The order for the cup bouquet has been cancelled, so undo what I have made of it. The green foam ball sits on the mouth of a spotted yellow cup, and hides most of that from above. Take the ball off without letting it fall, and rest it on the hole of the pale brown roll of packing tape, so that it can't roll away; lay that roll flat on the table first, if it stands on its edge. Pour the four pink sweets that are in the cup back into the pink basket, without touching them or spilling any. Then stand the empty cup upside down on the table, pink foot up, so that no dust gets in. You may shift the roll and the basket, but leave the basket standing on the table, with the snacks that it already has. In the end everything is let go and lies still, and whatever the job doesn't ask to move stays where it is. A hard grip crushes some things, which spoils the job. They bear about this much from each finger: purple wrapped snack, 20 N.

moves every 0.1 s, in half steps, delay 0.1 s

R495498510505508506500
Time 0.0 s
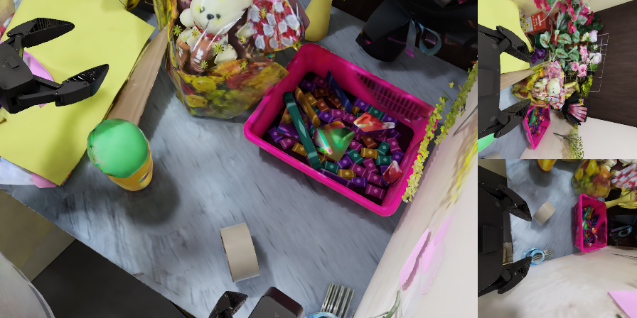C568 R516702265533582546582499442093e447649178 L450669363574528561564498423092e341642263

R489498521512516513500
R485496535519526521500
R484496542521534524500
R489496539521538527500
R487496542525542531500
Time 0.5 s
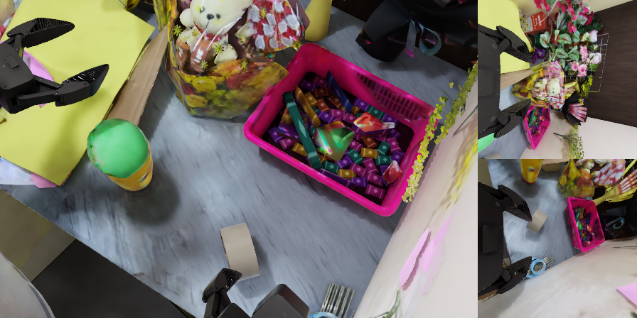C568 R512701274530580552567520429093e443650183 L450669363574528561564498423092e341642263

R482498543528544534500e498490483
R475504538525542534500
R471512537520534531500
R471510542520530528500e488490489
R478522533515520519500e499492487
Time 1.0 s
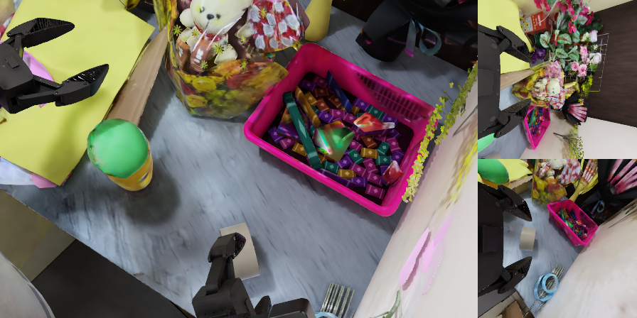C568 R509699286530575559530552420093e441648181 L450669363574528561564498423092e341642263

R478534523508510512500
R485524511503506506500
R491508505e503498494
R497502500e509498489
R497504497
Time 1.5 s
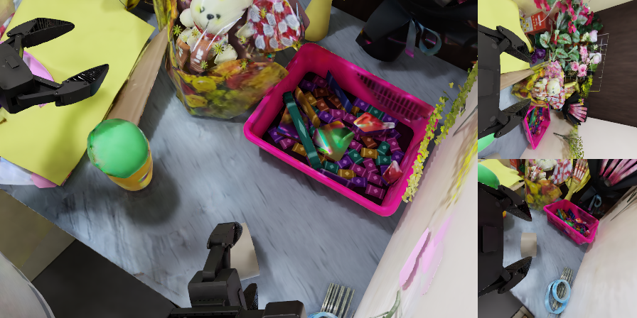C568 R506703289529574560523556420093e441648180 L450669363574528561564498423092e341642263

hold
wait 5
R499524501
R497550503500498500500
R493562507e533504483
R494558511e543508482
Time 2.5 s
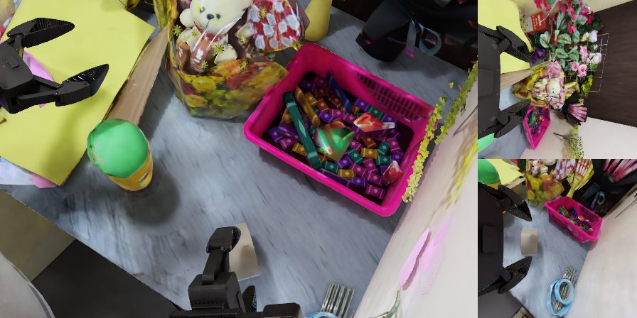C568 R506713289529574560523556420093e444648179 L450669363574528561564498423092e341642263

R491546517
R489536518
R496524520e531510499
R495524521e541510495
R495514512499496499491
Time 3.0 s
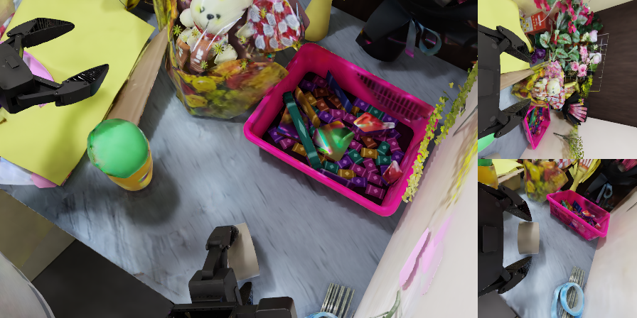C568 R505720293529574561523556421093e450650178 L450669363574528561564498423092e341642263

R496508504499496499491
R499504499499498499492
R500504497500500500493
R500504497499500501493
R500504497499500501493
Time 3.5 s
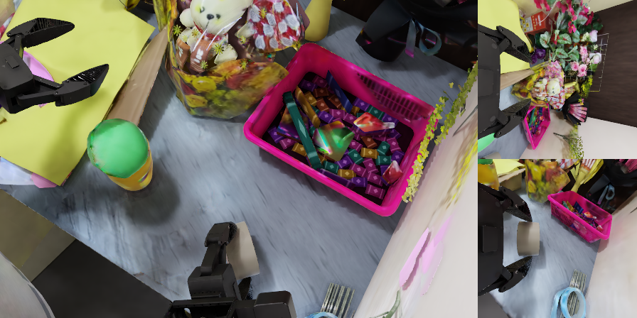C568 R504720294528574561524557421091e452650177 L450669363574528561564498423092e341642263

hold
hold
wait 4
R497488506501496489490
R494472514501492477490
R484470530505486463490e524494481
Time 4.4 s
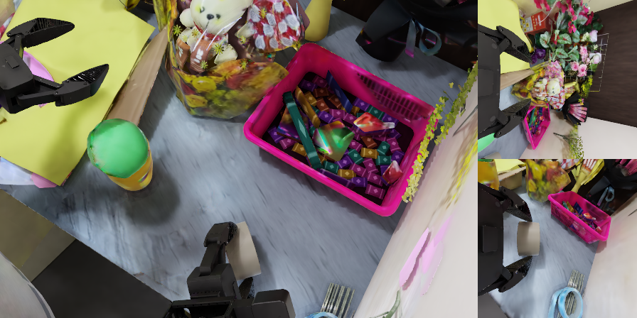C568 R505720293532573561531553421091e453650177 L450669363574528561564498423092e341642263

R481470547508480452490e532500487
R469482552507474448490
R470484554508476449490
R473488551508476449490
R475492550508476449490e528520528
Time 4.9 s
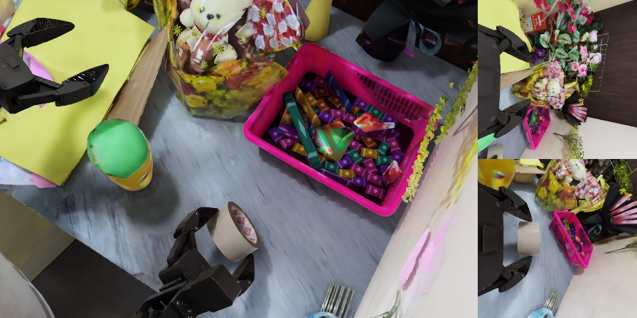C568 R501715305550547573568531434091e458652179 L450669363574528561564498423092e341642263

R476496551507478448490e535526536
R478500550506476446490
R478506547507478454490
R482510543506482459490
R484516518504490478490
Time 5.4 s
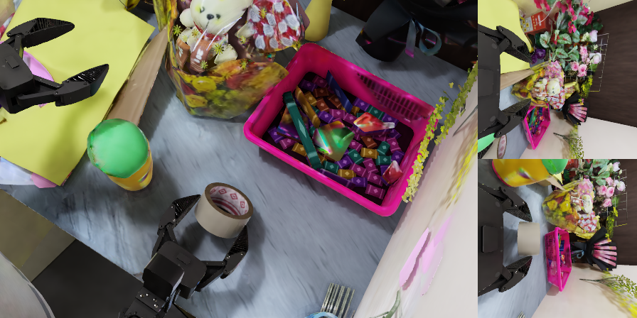C568 R496717314551522583585501448091e463656186 L450669363574528561564498423092e341642263

R483520493503496494490e521506514
R481524479e520502504
R477534475
R479538476
R481540479
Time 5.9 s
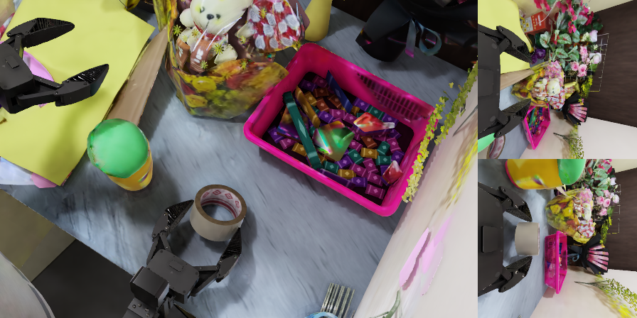C568 R493722310550520584586500448091e466658190 L450669363574528561564498423092e341642263

R489520491499500501514
R493508498e510502505
R497496503e513502502
R498492507
R498492507
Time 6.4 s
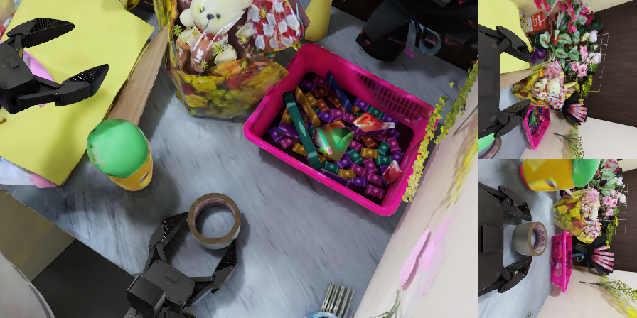C568 R492725308551522583586500448092e466658190 L450669363574528561564498423092e341642263

R498492507
R498494504
R493470495506498497500
R487448485509496495500
R487438482512494492500
R490438482515494492500
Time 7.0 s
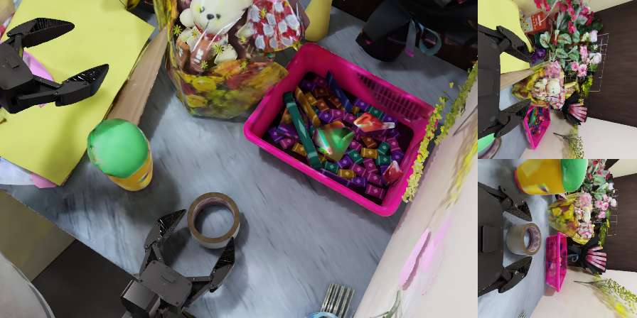C568 R491716307549515586587500451092e467657187 L450669363574528561564498423092e341642263

R495464491509498495500
R497492494
hold
hold
R499504499
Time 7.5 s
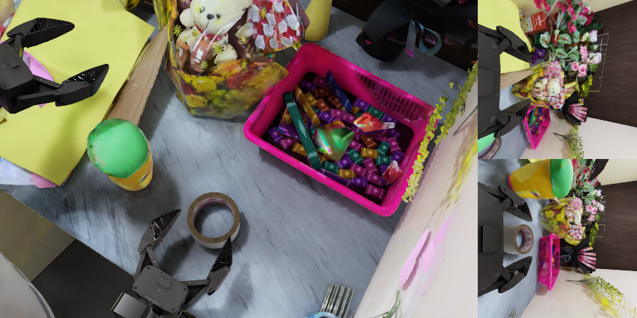C568 R490712306548510587587500451092e468656184 L450669363574528561564498423092e341642263

R499504499
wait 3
R497498503500498500500e500498497
R492490510503492500500e499498496
R486476521504486499500e497498494
R484464528507482496500e495496494
R477454531509476495500e492496494
R473448533510472493500e490496492
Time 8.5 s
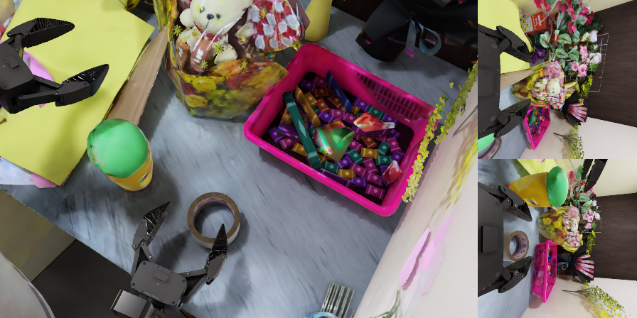C568 R485706311535506594594500465092e467655183 L450669363574528561564498423092e341642263

R470444530510470491500e489496491
R468444524508466488500e488494489
R464446517506464486500e486494488
R464450508505464485500e488494489
R463460498502464482500e488494489
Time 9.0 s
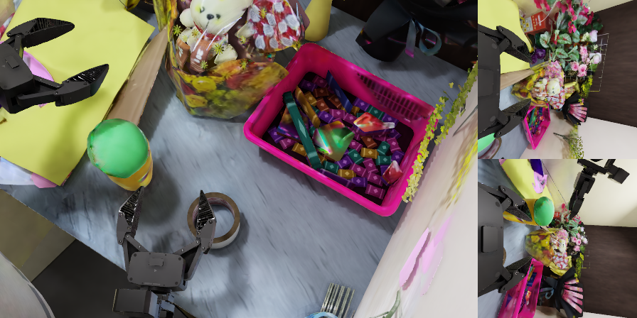C568 R473693317502498600600490497092e464654180 L450669363574528561564498423092e341642263

R465468488501464480500e488492487
R468478480498466480500e486492488
R472484474497470481500e488492487
R477490472495472483500e489492488
R482498471494476484500e491494490
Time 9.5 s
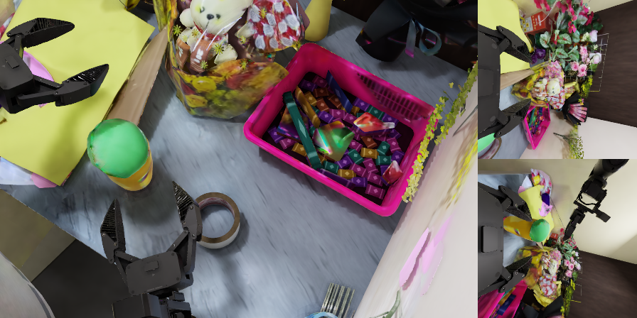C568 R463688312471503596592475529092e461652178 L450669363574528561564498423092e341642263

R489500473494482487500e492494491
R491502478495486491500e493496493
R496500487497492494500e497498497
R502498496e499500499
hold
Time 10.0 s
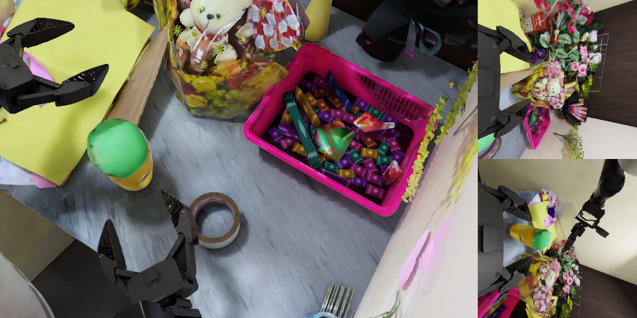C568 R461689307461509592587470539092e460651177 L450669363574528561564498423092e341642263

hold
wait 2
R490502525
R480504550
R474502569e521524541
R475504577e533524543
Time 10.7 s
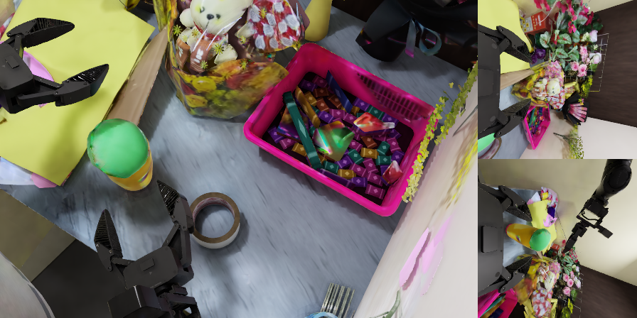C568 R458690315462509592587470538092e460654182 L450669363574528561564498423092e341642263

R468506575
R466502573
R474500561e526518541
R482500549e538512530
R481504539
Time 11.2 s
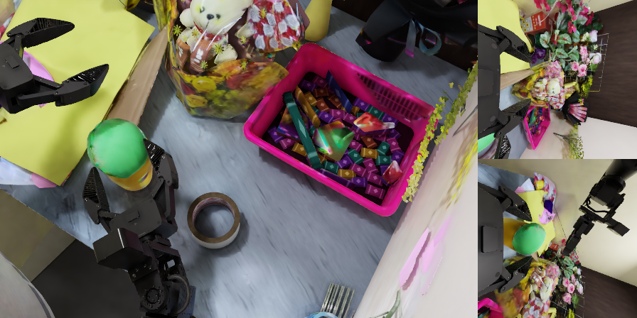C568 R452691332462509592587469539092e465659192 L450669363574528561564498423092e341642263

R480502537
R489502524500500500478e519506518
R497500508500500500478e522502504
R499500499500498497482
R500500500499500499490
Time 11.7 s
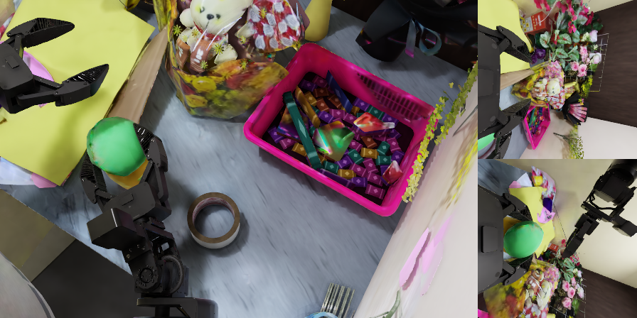C568 R450691336461509592587469539079e468660195 L450669363574528561564498423092e341642263

R501502501500500500492
R500500500500500500492
R500502500500500500492
hold
hold
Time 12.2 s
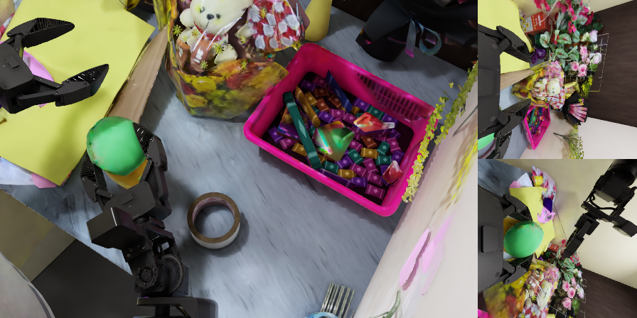C568 R450691336462509592587469539079e468660195 L450669363574528561564498423092e341642263

hold
hold
R501476499
R504454499
R535454482500520506490
R568476465499538511490e488476436
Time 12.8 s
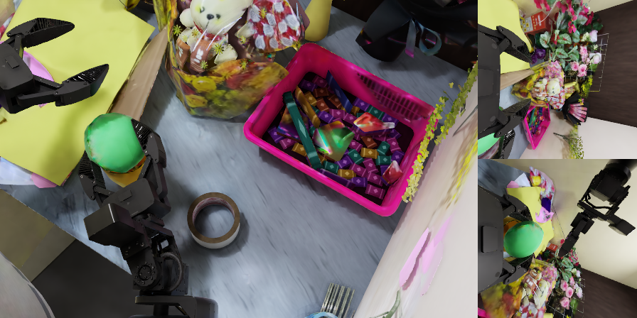C568 R455685334470508595591471531079e466657190 L450669363574528561564498423092e341642263

R582500450496544514490e487472429
R583506449494544514490
R585508451495546515490
R586514449495548515490
R585538451496546514490e476484476
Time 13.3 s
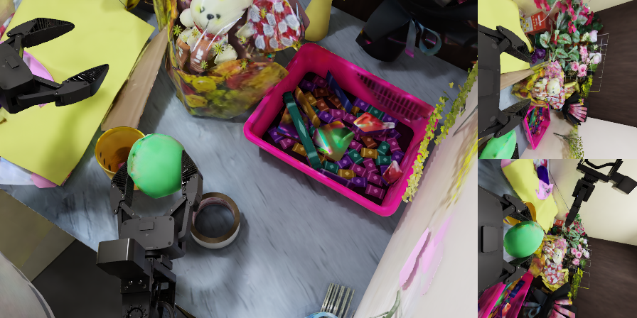C568 R478688322510511599598484491079e460653180 L450669363574528561564498423092e341642263

R582556453496546514490e491492490
R567578461494536511490
R553580469497530511490
R536572481498520507490
R519560491499510501490e533516522
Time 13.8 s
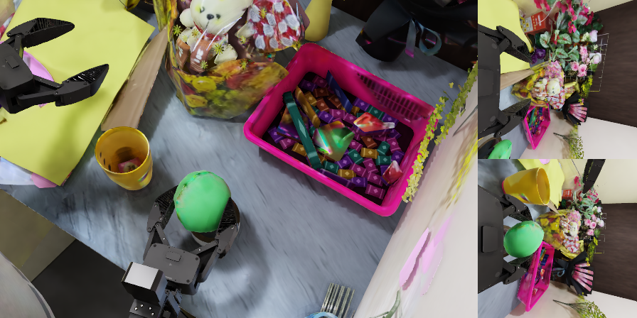C568 R492706314536516592593491465079e457652180 L450669363574528561564498423092e341642263

R508528500e536512510
R500508503
R498496504
R501496501
R501496501
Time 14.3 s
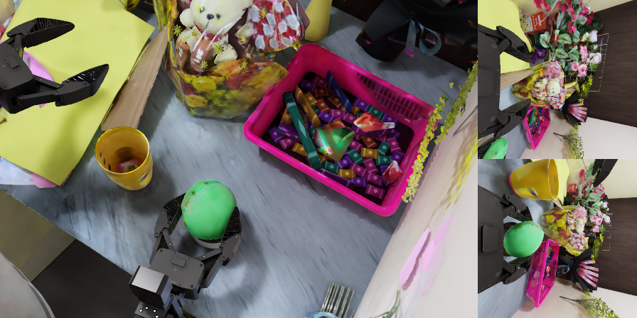C568 R493708314536515592593491465079e461654182 L450669363574528561564498423092e341642263

R501496501
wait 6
R500512500
R500524500
R499530499
R497524500e528508510
R499514501e527504503
R497506503
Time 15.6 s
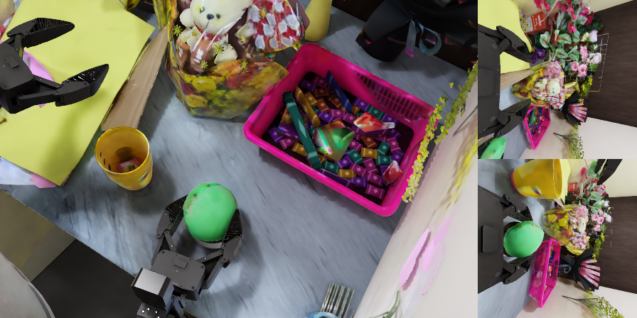C568 R493712314536515592593491465079e463655184 L450669363574528561564498423092e341642263

R497504500499498501515
R497506497499498501515
R497506497500500500512
R499504499500500500506
hold
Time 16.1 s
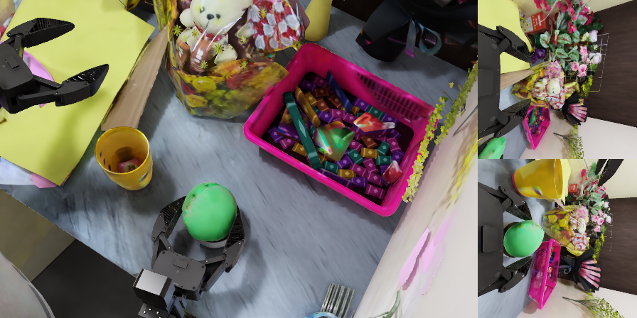C568 R492712314536515592593491465093e464655184 L450669363574528561564498423092e341642263

hold
hold
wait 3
R491496478
R484490458
R473492438500502500500
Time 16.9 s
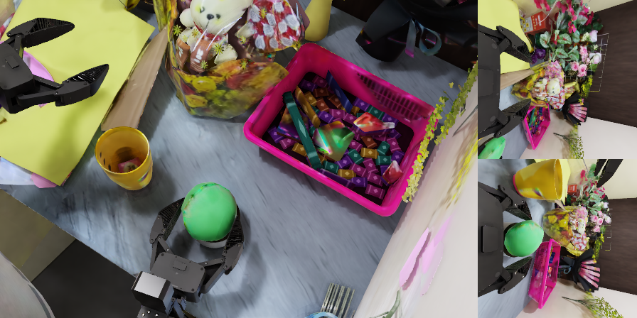C568 R491711311535515592593491466093e463654182 L450669363574528561564498423092e341642263

R471492429501506501500
R452502422507510502500
R436510420511512503500
R412526471508498506500e482508519
R402524526507484505500e499524544
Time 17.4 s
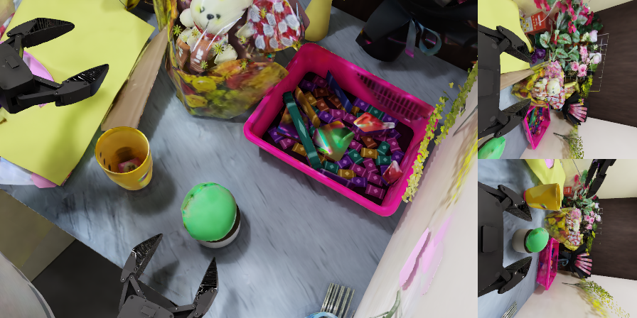C568 R476712296538509592592496462093e458652180 L450669363574528561564498423092e341642263

R405510559511478501500
R406510560511480501500
R411514556508480500500
R416512557507480502500
R444510548506486500500e515522565
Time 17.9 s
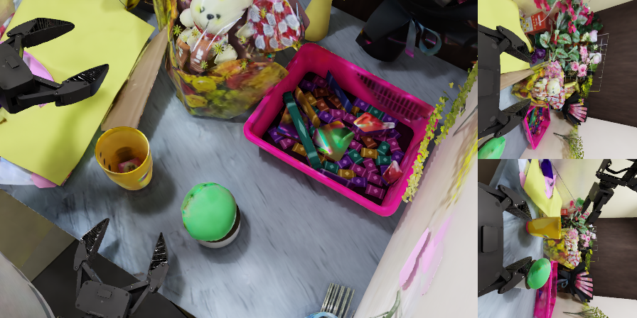C568 R454715310522501597598499478093e458658192 L450669363574528561564498423092e341642263

R464506541504492502500e520516552
R482500525
R490496509
hold
hold
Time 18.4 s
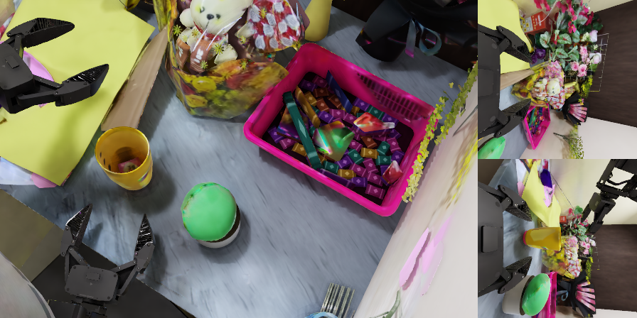C568 R451715314519500598598500481093e460660201 L450669363574528561564498423092e341642263

hold
R504500529
R507500556
R512494578
R514494584e519510566
R516496577e523508568
R509494573
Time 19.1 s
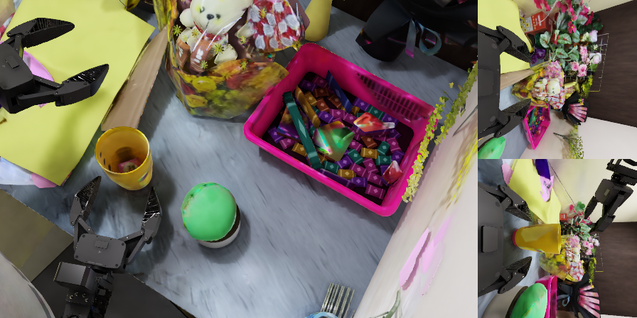C568 R454715332520500598598500480093e461662211 L450669363574528561564498423092e341642263

R503498543501498499470
R502498514501498499470
R500502500500500500474
R499502499500500500478
R500502500499500499478
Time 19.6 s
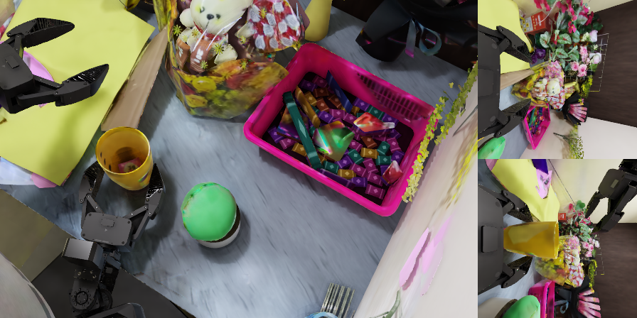C568 R455714336519499598598500481085e462662217 L450669363574528561564498423092e341642263

R500502500499500499478
hold
hold
hold
hold
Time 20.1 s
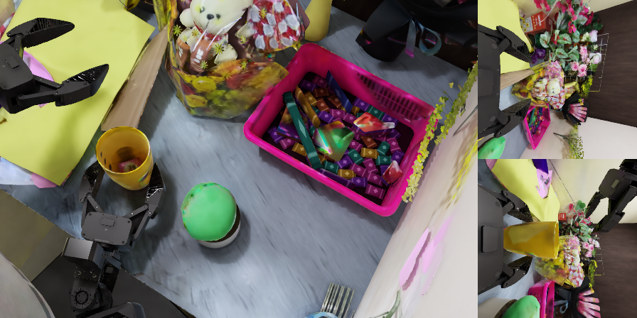C568 R455714336519500598598500481085e462662214 L450669363574528561564498423092e341642263

R501474499500504500490
R504448499500508500490
R532412493501518501490
R556392493500526503490
R576380488501530504490e521490430
R583380487503532506490e524490449
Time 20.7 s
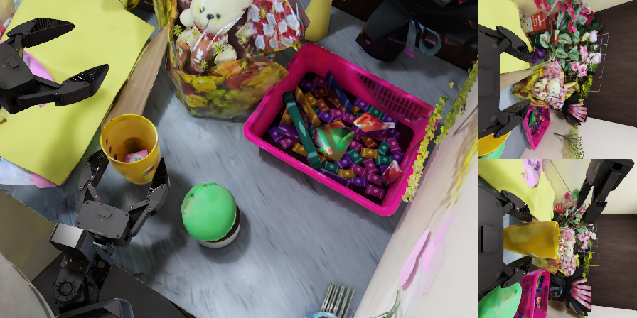C568 R467695334539504592592499461085e463660199 L450669363574528561564498423092e341642263

R597400491507526510490
R609418493509522516490
R632458491509518519490
R635474494512516522490
R642488502513514526490
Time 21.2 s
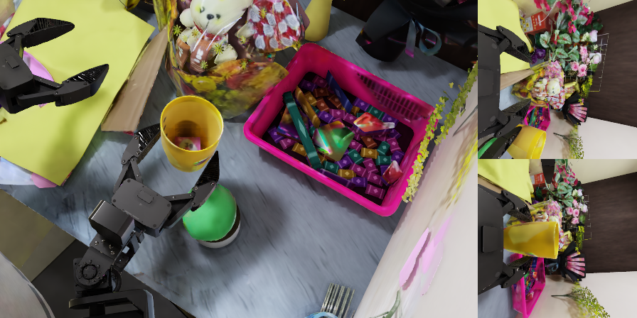C568 R496684332553508584582518446085e470659195 L450669363574528561564498423092e341642263

R641484513517512528490e547504517
R637488533521510535490e546508539
R630494552524508538490
R614494572528508542490
R603498585529508544490
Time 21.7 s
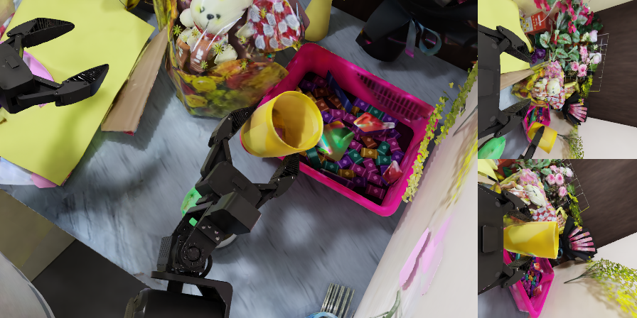C568 R526685343555512582565556448085e478660206 L450669363574528561564498423092e341642263

R590498588529506544490e533502597
R588498582528506542490e545494594
R567494569521502529490
R550492555517502522490
R528494528508502512490
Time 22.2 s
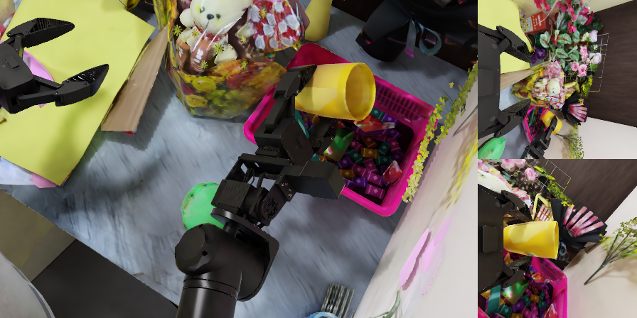C568 R542687359554514583543580459085e483661222 L450669363574528561564498423092e341642263

R512490511e518496511
R504490504e516496499
R501490504
R503492503
R501492501
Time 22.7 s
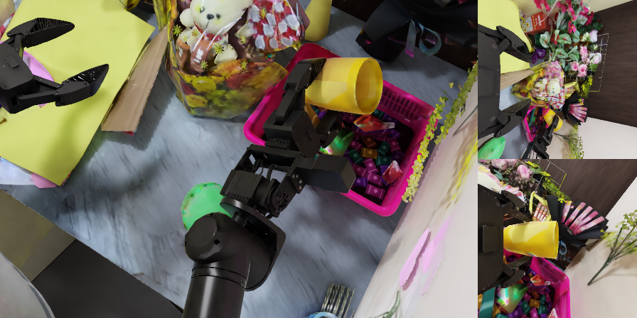C568 R543687360554514583542581459085e485660225 L450669363574528561564498423092e341642263

R501494501
R501494501
R501496501
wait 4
R500500500510502518490
R500500500522506534490
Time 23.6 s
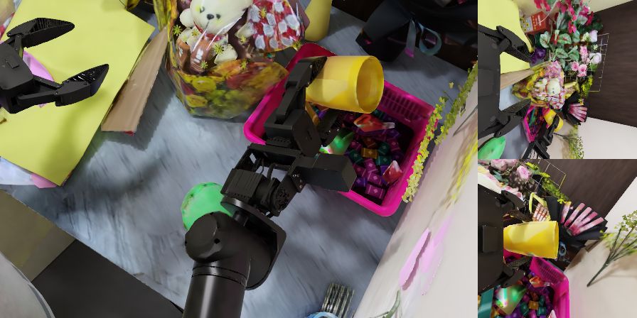C568 R543686360554514583538584461085e484660225 L450669363574528561564498423092e341642263

R499500499530508545490
R499504499534508553490e490502501
R500502497535510554490e499500499
R497498500534508553490
R496494504535508554490
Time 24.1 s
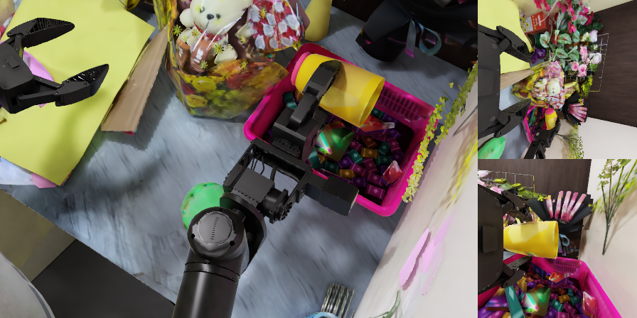C568 R543686360554514583493599488085e481661226 L450669363574528561564498423092e341642263

R501498499535510554490
R502500496535510554490e489502499
R502500496535510554490e497500497
R499496499534508553490
R499488501535508554490
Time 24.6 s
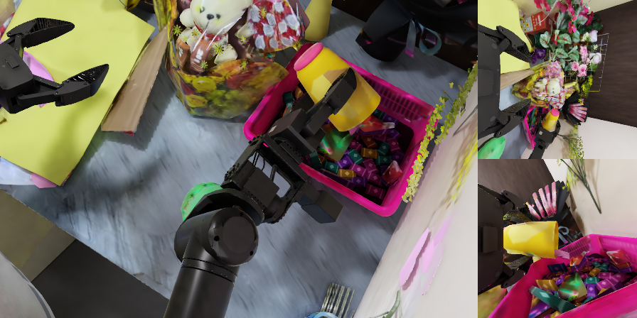C568 R543686360554514583446582521085e477661226 L450669363574528561564498423092e341642263

R500486497537510556490
R501482499537510553490
R500482500530508545490e507500493
R500484500526506538490
R500490500515504519490
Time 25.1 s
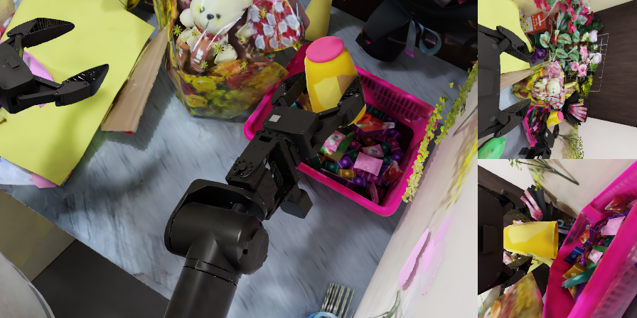C568 R543682360554514583420542544085e476661226 L450669363574528561564498423092e341642263

R500496497505502506490
Re506500495
hold
hold
R499496501
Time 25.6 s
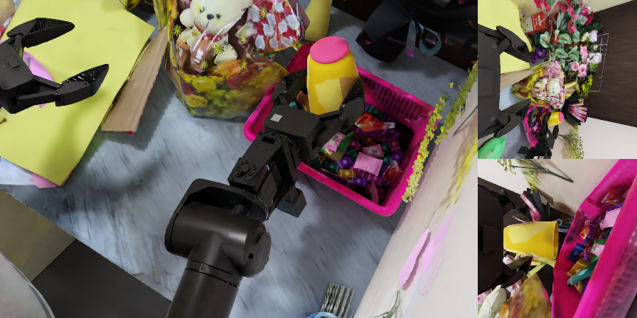C568 R543682360554514583420539546085e476661225 L450669363574528561564498423092e341642263

R499496501
hold
hold
hold
R493500474501504501490
R486498445504506502490
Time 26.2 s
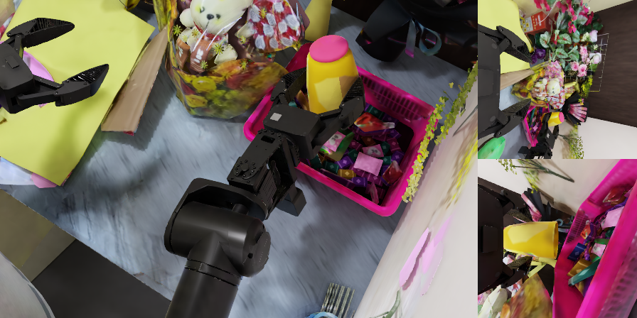C568 R543681359555513583420538547085e474661222 L450669363574528561564498423092e341642263

R475506407507510505490e478506412
R472508382508514506490e472500391
R461506373507512507490
R457504372510512508490
R459514368514514509490
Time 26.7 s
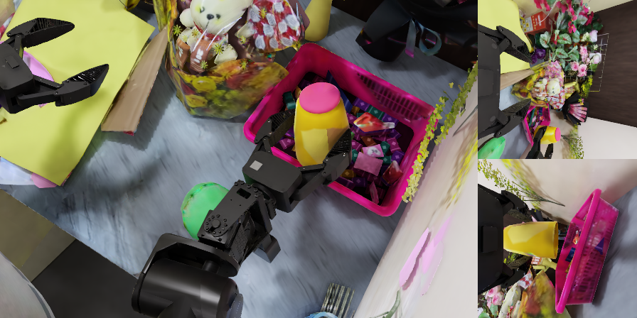C568 R535680329564507577425528560085e464659199 L450669363574528561564498423092e341642263

R457526369512514511490
R451542374514514512490
R448548377518514514490
R445564380518514514490e472466439
R445568382518512514490e483472454
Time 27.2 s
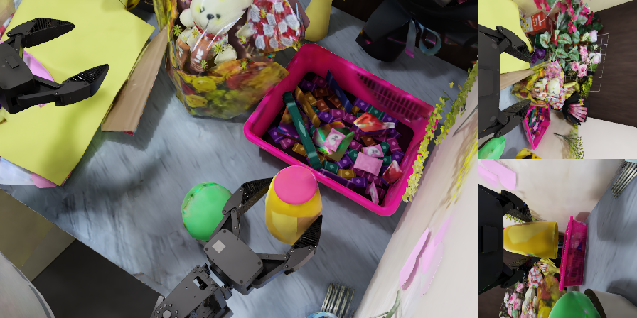C568 R525686301572501569431511572085e454653183 L450669363574528561564498423092e341642263

R445578404514508512490
R449588417509508510490
R459592443505504506490
R468592464e524524535
R485568486e532524533
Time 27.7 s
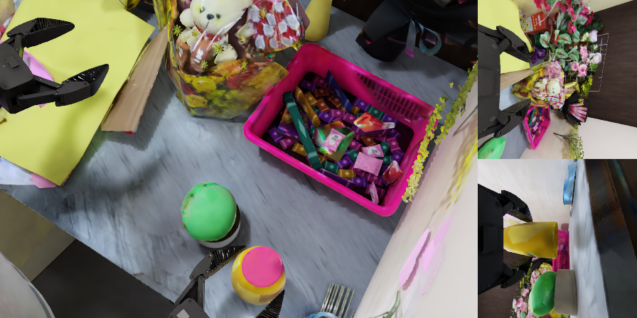C568 R514707282576500565435500576085e453652182 L450669363574528561564498423092e341642263

R493548498
R499522501
R499510501
R499500501500500500514
R499500501500500500508
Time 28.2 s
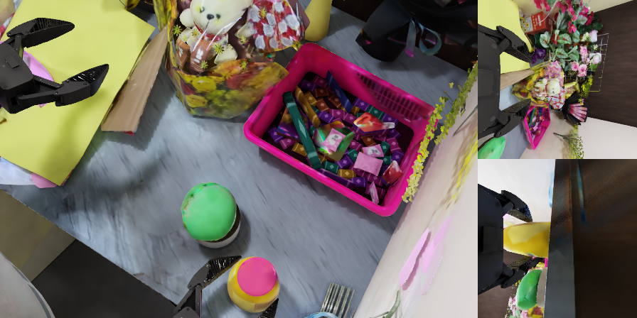C568 R513711282575500566434500575085e456655186 L450669363574528561564498423092e341642263

R499502499500500500507
hold
hold
hold
hold
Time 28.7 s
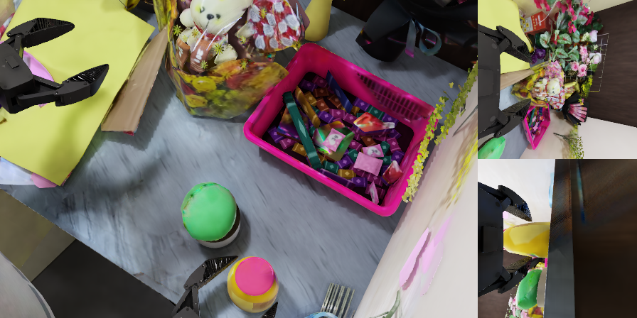C568 R513711282575499566434500575092e455655185 L450669363574528561564498423092e341642263

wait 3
R488500489
R474500477
R458504462
R450506456e497488476
R453506459e503490476
R458504468
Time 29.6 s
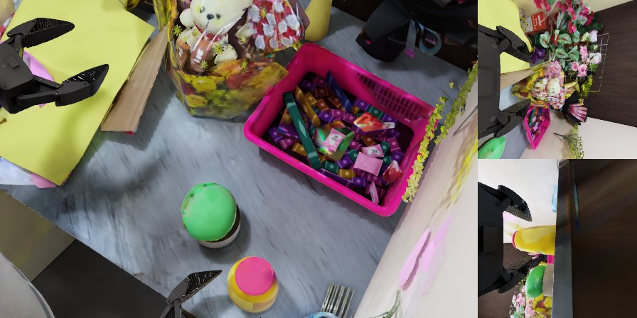C568 R504711274576499565435500576092e454653183 L450669363574528561564498423092e341642263

R475502482
R492504491
hold
hold
hold
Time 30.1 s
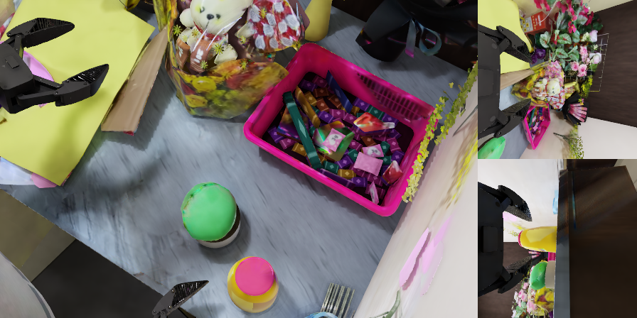C568 R501711272575499566434500575092e454652181 L450669363574528561564498423092e341642263

hold
hold
hold
hold
hold
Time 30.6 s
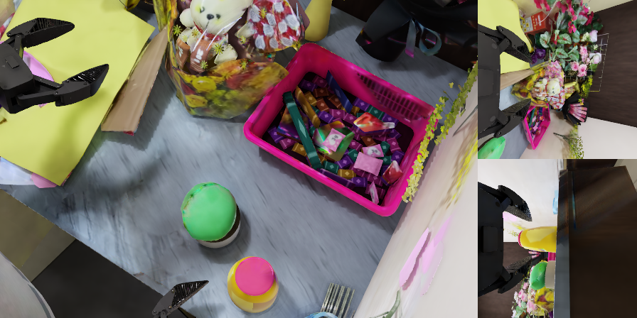C568 R501711272575500566434500575092e454652181 L450669363574528561564498423092e341642263

hold
hold
hold
hold
hold
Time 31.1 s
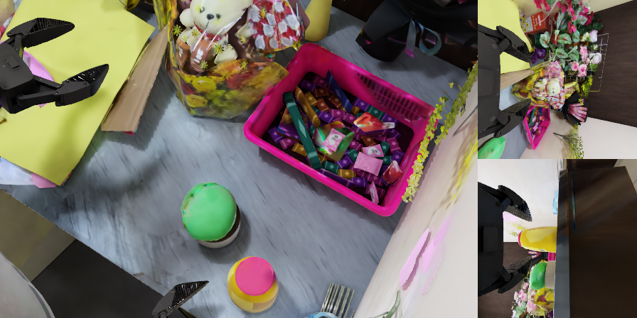C568 R501711272575500566434500575092e454652181 L450669363574528561564498423092e341642263

done
